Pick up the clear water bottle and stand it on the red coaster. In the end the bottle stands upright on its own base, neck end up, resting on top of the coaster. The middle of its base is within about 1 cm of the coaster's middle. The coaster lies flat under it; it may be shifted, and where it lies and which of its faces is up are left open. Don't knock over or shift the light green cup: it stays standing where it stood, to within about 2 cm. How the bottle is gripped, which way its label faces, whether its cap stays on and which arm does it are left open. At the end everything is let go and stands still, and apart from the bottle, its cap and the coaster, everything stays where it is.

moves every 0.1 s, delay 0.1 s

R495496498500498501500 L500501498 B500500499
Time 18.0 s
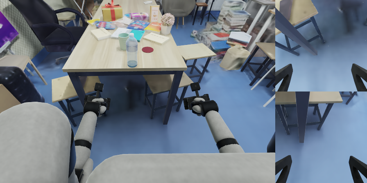C547 R581661382516565574597475501089e569607265 L438661383485566574597523499089e449608266

R491495494500497502500 L505502496
R479483490501492504500 L504503489498501499500
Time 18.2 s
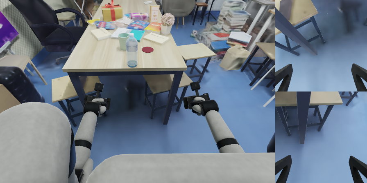C547 R579656384514563576597476502089e570608264 L438661383485566574597523499089e449608265

R468480483499488505500 L504505483497501499500
R458470479500483506500 L504507476496500499500e503508480
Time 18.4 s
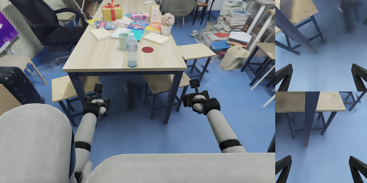C547 R572651381505563578597479510089e572608261 L438661380485567573597523499089e449609263

R453463478501481507500 L505509470495500499500e505509476
R451460477502480507500 L505512464494501499500
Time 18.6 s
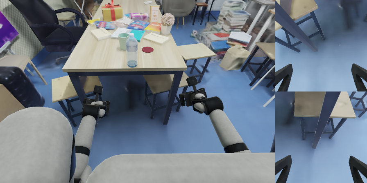C547 R560638377488559580595484527089e577607256 L438662373485569570597523499089e449611257

R451462477501480508500 L506512461494501499500
R450462477501480508500 L504512459494501499500
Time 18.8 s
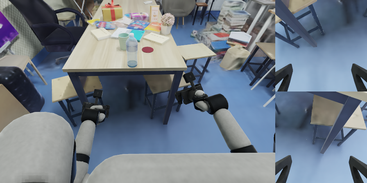C547 R549629373473556578591489540089e580606254 L438664365484572568597523498089e449612251

R450460478501480507500 L504512458493501499500
R449460477501480507500 L504512460493501499500
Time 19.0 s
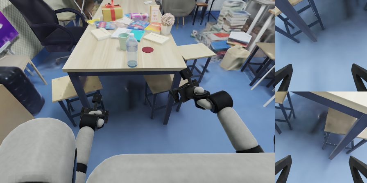C547 R541622370462554575586492550089e582605254 L438665359484574565597524497089e448612246

R450458479501480507500 L505511462494501499500
R451455481502480507500 L505510467495500498500e505502474
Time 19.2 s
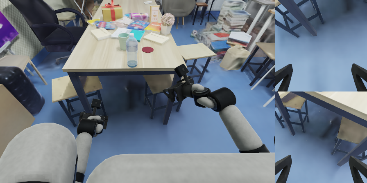C547 R528611365446549568577496564089e585603256 L438667350484577562597523496089e448613239

R453456482503481507500 L505509471495500498500e506502478
R461465484502484506500 L505507477496501499500
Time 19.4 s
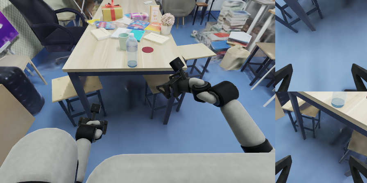C547 R518602362435544562568497574089e585601259 L438669344485579560597523495089e448613235

R468472487501487504500e509487517 L505505482
R479483491500491503500e510487514 L503504488
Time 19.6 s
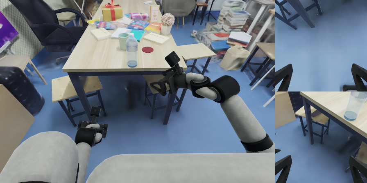C547 R513597359429542556562499578089e587599261 L438669342485579559597523495089e448613233

R489489495500495501500 L504503492498500499500
R496497498 L505501497
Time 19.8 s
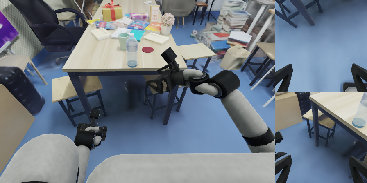C547 R510594359427541554559499581089e588597263 L438670340484580558597523495089e448612232

R498502498 L505499500
R500503499 L504500500
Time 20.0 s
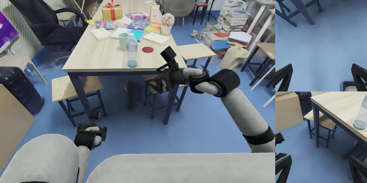C547 R510594358426541554558498581089e588597264 L438670340484580558597523495089e448612232

R500503499 L504500500
R500503499 L505501500
R500503499 L505501500
R500503499 L503500500
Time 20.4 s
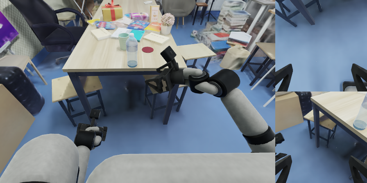C547 R510594358426541554558499581089e588597264 L438670340484580558597523495089e448612232

R500502499
L502501500
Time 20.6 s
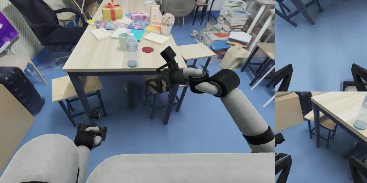C547 R510594358426541554558499581089e588597264 L438669340484580558597523495089e448612232

hold
hold
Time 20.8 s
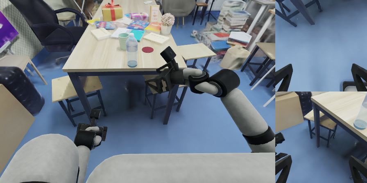C547 R510594358426541553558499581089e588597264 L438670340485580558597522495089e448612232

hold
B505500500
B510500500
B515501500
B518501500
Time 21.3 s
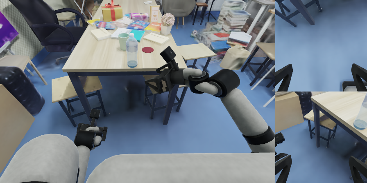C547 R510594358426541553558499581089e588597264 L438670340485580558597522495089e448612232

B519501500
B519501500
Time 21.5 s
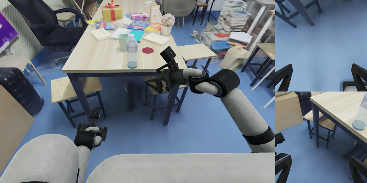C547 R510594358426541553558499581089e588597264 L438670340485580558597522495089e448612232

B519502500
B519502500
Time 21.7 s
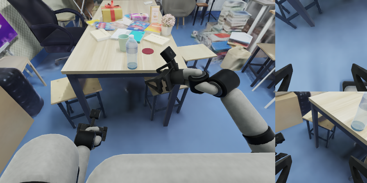C547 R510594358426541553558499581089e588597264 L438670340485580558597522495089e448612232

B519502500
B518502500
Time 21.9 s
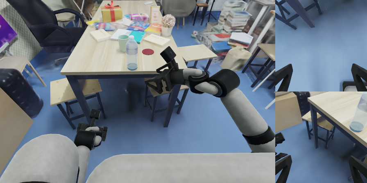C547 R510594358426541553558499581089e588597264 L438670340485580558597522495089e448612232

B518502500
B518502500
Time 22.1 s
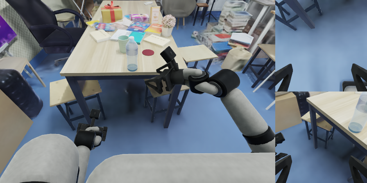C547 R510594358426541553558499581089e588597264 L438670340485580558597522495089e448612232

B519502500
B519502500
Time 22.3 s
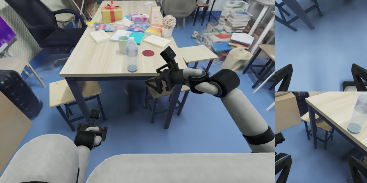C547 R510594358426541553558499581089e588597264 L438670340485580558597522495089e448612232

B519502500
B519502500
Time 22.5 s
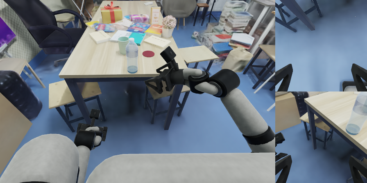C547 R510594358426541553558499581089e588597264 L438670340485580558597522495089e448612232

B519503500
B519503500
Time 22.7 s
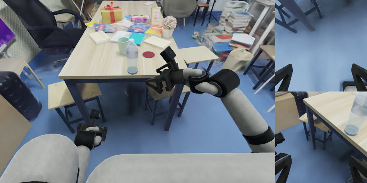C547 R510594358426541553558499581089e588597264 L438670340485580558597522495089e448612232

B519503500
B519502500
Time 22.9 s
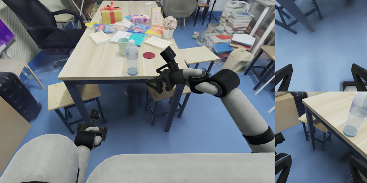C547 R510594358426541553558499581089e588597264 L438670340485580558597522495089e448612232

B519502500
B519502500
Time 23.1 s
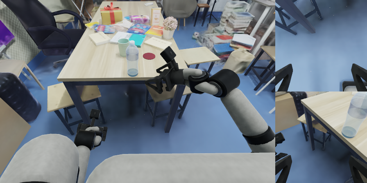C547 R510594358426541553558499581089e588597264 L438670340485580558597522495089e448612232

B519502500
B519502500
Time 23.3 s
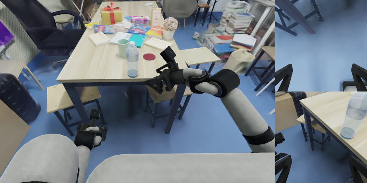C547 R510594358426541553558499581089e588597264 L438670340485580558597522495089e448612232

B519502500
B519502500
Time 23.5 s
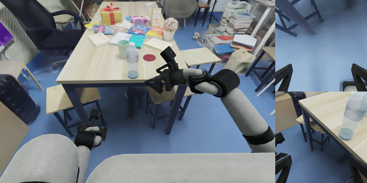C547 R510594358426541553558499581089e588597264 L438670340485580558597522495089e448612232

B519502500
B518502500
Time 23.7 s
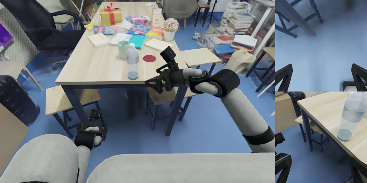C547 R510594358426541553558499581089e588597264 L438670340485580558597522495089e448612232

B518502500
B518503500
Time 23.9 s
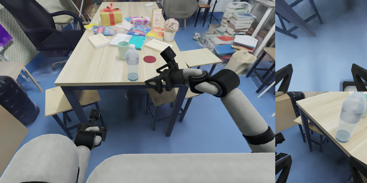C547 R510594358426541553558499581089e588597264 L438670340485580558597522495089e448612232

B519503500
B519503500
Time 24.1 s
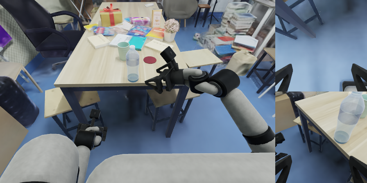C547 R510594358426541553558499581089e588597264 L438670340485580558597522495089e448612232

B519502500
B519502500
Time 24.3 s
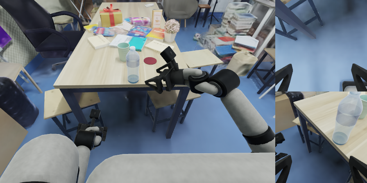C547 R510594358426541553558499581089e588597264 L438670340485580558597522495089e448612232

B519502500
B519502500
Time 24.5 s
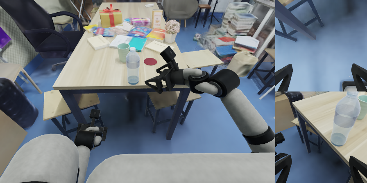C547 R510594358426541553558499581089e588597264 L438670340485580558597522495089e448612232

B519502500
B519502500
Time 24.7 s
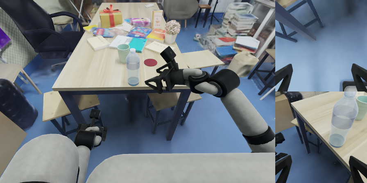C547 R510594358426541553558499581089e588597264 L438670340485580558597522495089e448612232

B519502500
B519502500
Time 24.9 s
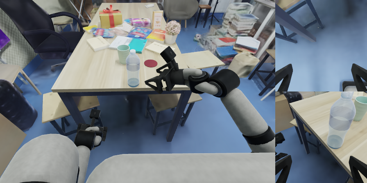C547 R510594358426541553558499581089e588597264 L438670340485580558597522495089e448612232

B519502500
B519502500
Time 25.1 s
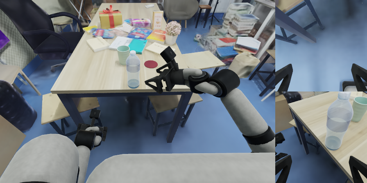C547 R510594358426541553558499581089e588597264 L438670340485580558597522495089e448612232

B518503500
B518503500
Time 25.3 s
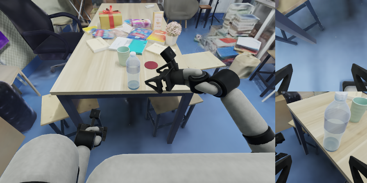C547 R510594358426541553558499581089e588597264 L438670340485580558597522495089e448612232

B518503500
B519502500
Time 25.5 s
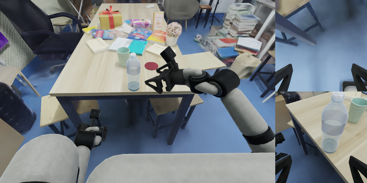C547 R510594358426541553558499581089e588597264 L438670340485580558597522495089e448612232

B519502500
B519502500
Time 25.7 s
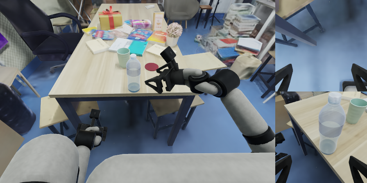C547 R510594358426541553558499581089e588597264 L438670340485580558597522495089e448612232

B519502500
B519502500
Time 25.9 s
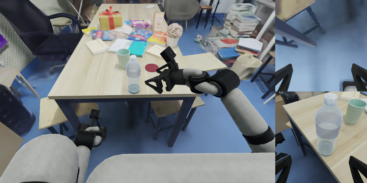C547 R510594358426541553558499581089e588597264 L438670340485580558597522495089e448612232

B519502500
B519502500
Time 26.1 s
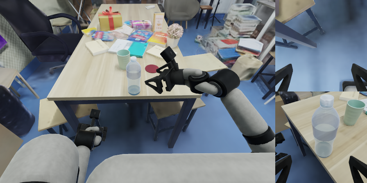C547 R510594358426541553558499581089e588597264 L438670340485580558597522495089e448612232

B514502500
B509502500
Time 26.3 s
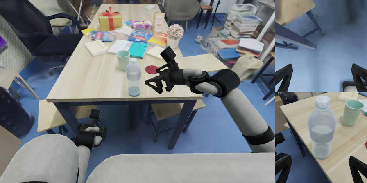C547 R510594358426541553558499581089e588597263 L438670340485580558597522495089e448612232

hold
hold
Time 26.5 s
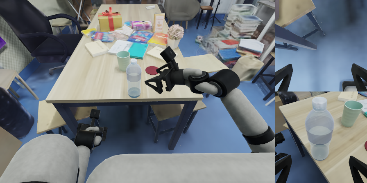C547 R510594358426541553558499581089e588597264 L438670340485580558597522495089e448612232

hold
hold
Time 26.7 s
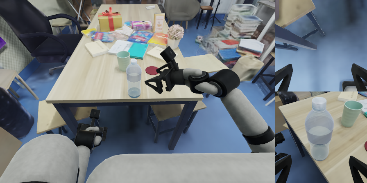C547 R509594358426541553558499581089e588597264 L438670340485580558597522495089e448612232

R495502503
R491504506
R480508515
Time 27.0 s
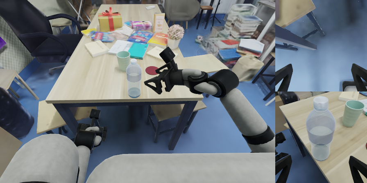C547 R508596358426543552558500582089e587597265 L438670340485580558597522495089e448612232

R471509522
R467505523e482496526
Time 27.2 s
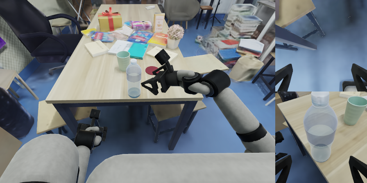C547 R503600362427544552558501581089e584597269 L438670340485580558597522495089e448612232

R469502524503500501500e482495525
R475499521503500501500
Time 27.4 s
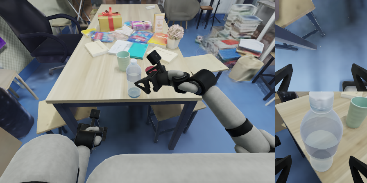C547 R496602367427543552558500581089e580596274 L438670340485580558597522495089e448612232

R478498516
R485497511
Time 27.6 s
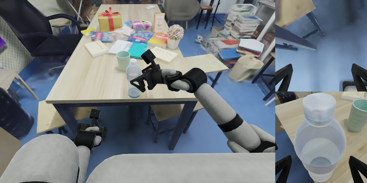C547 R492603370426543552558500581089e577596277 L438670340485580558597522495089e448612232

R489497508
R494496505501500501494
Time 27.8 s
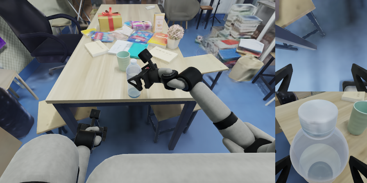C547 R491603370426543552558500581089e576596277 L438670340485580558597522495089e448612232

R496496503501500501494
R497496501501500500489
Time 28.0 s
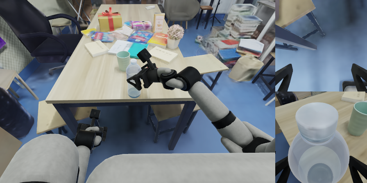C547 R491603371426542553558500581081e576596278 L438670340485580558597522495089e448612232

R498497501501500500489
R498496501502500501489
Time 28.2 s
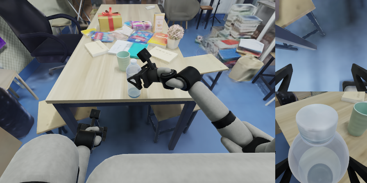C547 R491602371426542553558500581074e576596278 L438670340485580558597522495089e448612232

R497497501501500501489
R498498501501500500489
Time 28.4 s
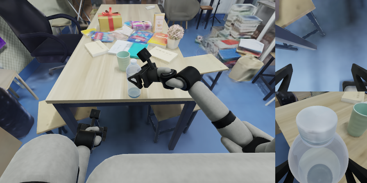C547 R490602371426542553558500581066e576596278 L438670340485580558597522495089e448612232

R499499500500500500489
R500500501500500500489
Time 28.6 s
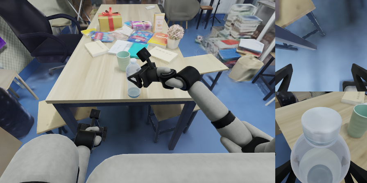C547 R490602371426541553558500582064e576596278 L438670340485580558597522495089e448612232

R500499501500500500489
R500500501500500500494
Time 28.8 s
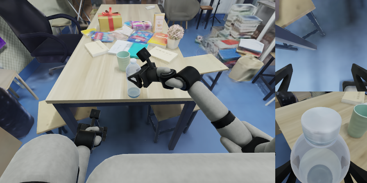C547 R490602371426542553558500581064e575596278 L438670340485580558597522495089e448612232

R500499501501500500494
R501500500500500500494
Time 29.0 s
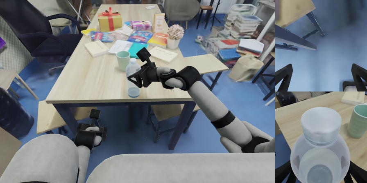C547 R490602371426542553558499581064e575596278 L438670340485580558597522495089e448612232

R500500500500500500505
hold
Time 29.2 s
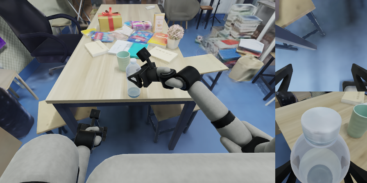C547 R490602371426542553558499581064e575596278 L438670340485580558597522495089e448612232

hold
R501494500
R501487501
R509481515500507500500
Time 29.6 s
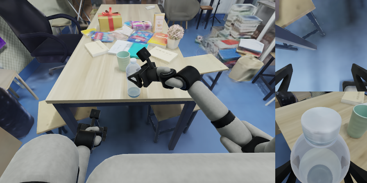C547 R490601371426542553558499582064e575596279 L438670340485580558597522495089e448612232

R517473529500513501500
R526480544501517501500
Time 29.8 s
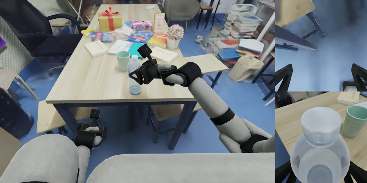C547 R495594380433541562568499574064e572595282 L438670340485580558597522495089e448612232

R529491551500518501500
R534501554499519500500
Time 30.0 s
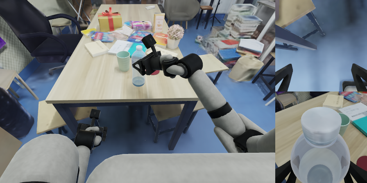C547 R500593388439541568575499567064e569595285 L438670340485580558597522495089e448612232

R533499554500519500500
R531495554501519500500
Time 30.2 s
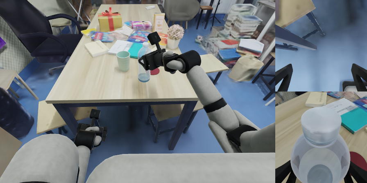C547 R510595401453543577585499552064e564592289 L438670340485580558597522495089e448612232

R530495553501519501500
R523499542501515501500
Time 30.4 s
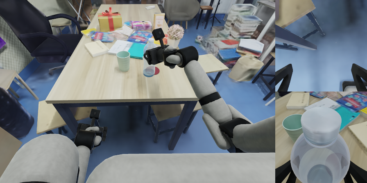C547 R515595410461543582590499543064e560590293 L438670340485580558597522495089e448612232

R518503534501511501500
R509507519501505500500
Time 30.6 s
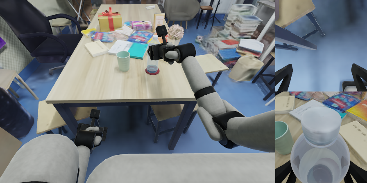C547 R519597417468542585594500535064e557587296 L438670340485580558597522495089e448612232

R505508508
R501505502
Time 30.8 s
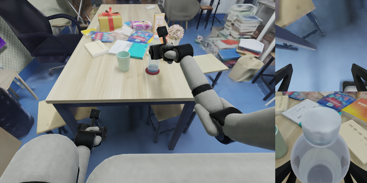C547 R520598419469542585594499534064e556587297 L438670340485580558597522495089e448612232

R500502501
R500502500
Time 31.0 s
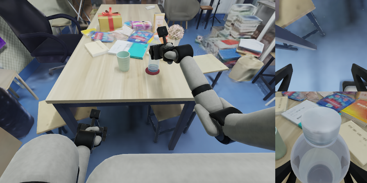C547 R520598419470542586594499534064e556587297 L438670340485580558597522495089e448612232

hold
hold
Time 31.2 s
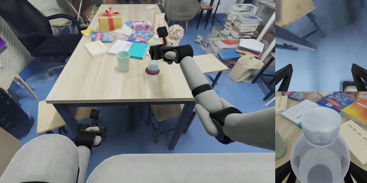C547 R520598419470542586594499534064e556587297 L438670340485580558597522495089e448612232

R499502504
R497503508
R498502506
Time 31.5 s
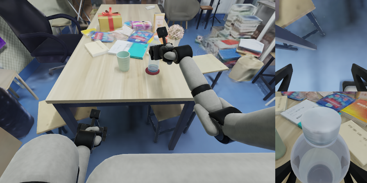C547 R520600420470542585594499534064e555586297 L438670340485580558597522495089e448612232

R499499504
R500502504
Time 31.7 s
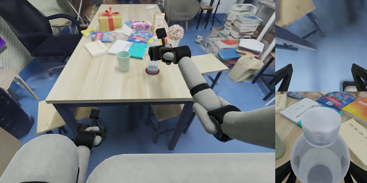C547 R519600421470542586594499534064e555585298 L438670340485580558597522495089e448612232

R500502504
R501504502
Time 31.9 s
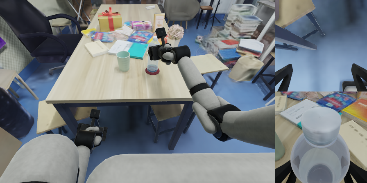C547 R519601421470542586594499534064e555585298 L438670340485580558597522495089e448612232

R501504501
R501506501
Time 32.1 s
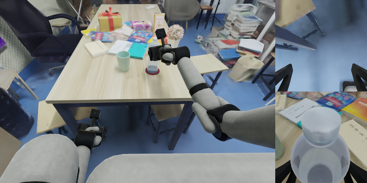C547 R519601422470541586594499534064e554585298 L438670340485580558597522495089e448612232

R500506500
R500503500
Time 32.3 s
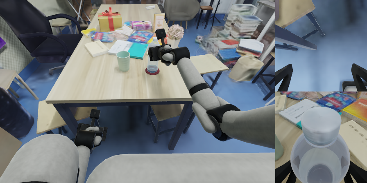C547 R519601422470541586594498534064e554585298 L438670340485580558597522495089e448612232

R501502500
R501502500
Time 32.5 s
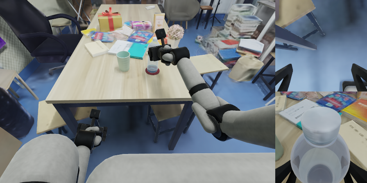C547 R519601422469541586594499534064e554585298 L438670340485580558597522495089e448612232

R501503500
R501503500
R501503499
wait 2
R501501500499500500526
R501501500499500500526
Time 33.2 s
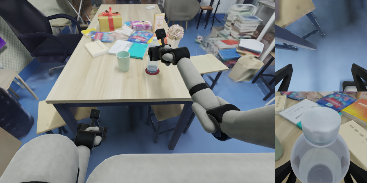C547 R519601422469541586594499534072e554585298 L438670340485580558597522495089e448612232

R500500500500500500517
hold
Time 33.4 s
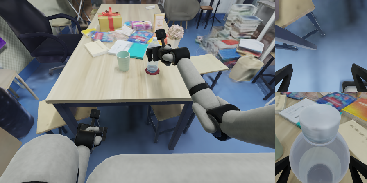C547 R519602422469541586594499534088e554585298 L438670340485580558597522495089e448612232

hold
hold
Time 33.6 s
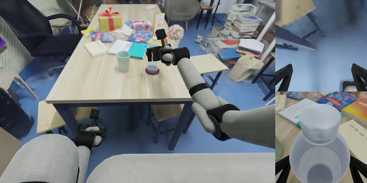C547 R519602422469541586594499534088e554585298 L438670340485580558597522495089e448612232

hold
R502497495
R503496490
R509492478
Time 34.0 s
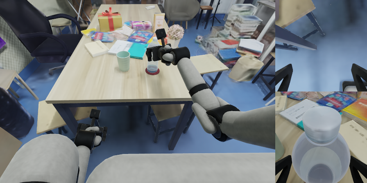C547 R519599421469540586594499534088e555587297 L438670340485580558597522495089e448612232

R514494466
R515495461
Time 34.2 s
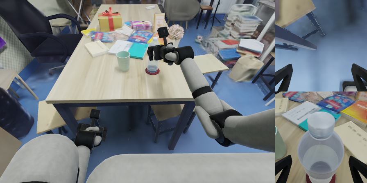C547 R523595413469540586594499534088e559592292 L438670340485580558597522495089e448612232

R515496461
R510498471
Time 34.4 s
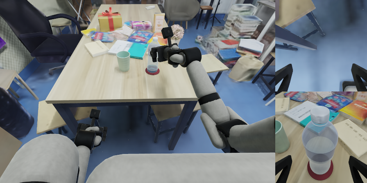C547 R525594407469540586594499534088e562594289 L438670340485580558597522495089e448612232

R507500482
R504502492
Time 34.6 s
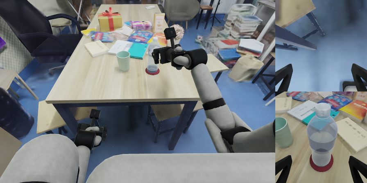C547 R525593403469540586594499535088e564596286 L438670340485580558597522495089e448612232

R502504496
R501502499
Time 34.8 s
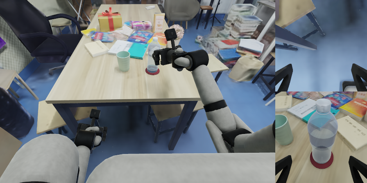C547 R526594402469541586594499535088e564597285 L438670340485580558597522495089e448612232

R501502499
R501502499
R501502499
R501502499
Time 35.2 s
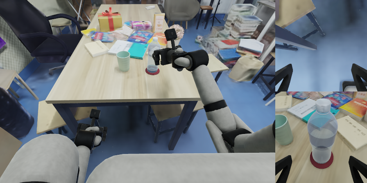C547 R526594402469541586594499535088e564597285 L438670340485580558597522495089e448612232

hold
hold
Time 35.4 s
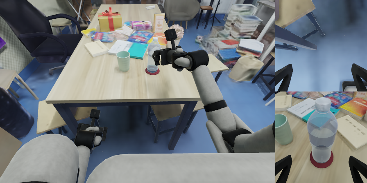C547 R526594402469541586594499534088e564597285 L438670340485580558597522495089e448612232

hold
hold
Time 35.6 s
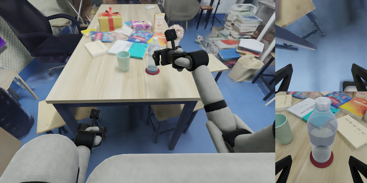C547 R526594402469541586594499534088e564597285 L438670340485580558597522495089e448612232

hold
hold
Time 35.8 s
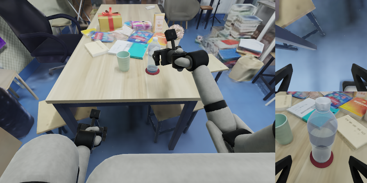C547 R526594402469541586594499534088e564597285 L438670340485580558597522495089e448612232

hold
hold
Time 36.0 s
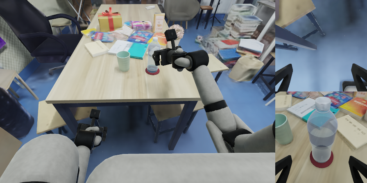C547 R526594402469541586594499534088e564597285 L438670340485580558597522495089e448612232

hold
hold
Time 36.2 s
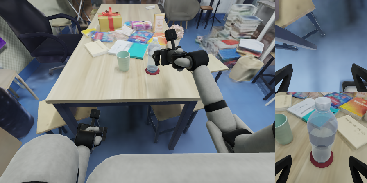C547 R526594402469541586594499534088e564597285 L438670340485580558597522495089e448612232

hold
hold
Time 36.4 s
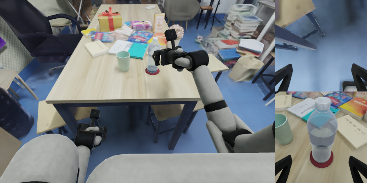C547 R526594402469541586594499534088e564597285 L438670340485580558597522495089e448612232

hold
hold
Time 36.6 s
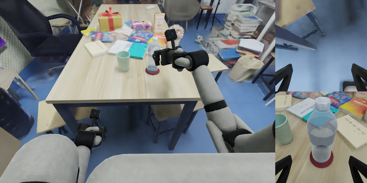C547 R526594402469541586594499534088e564597285 L438670340485580558597522495089e448612232

done
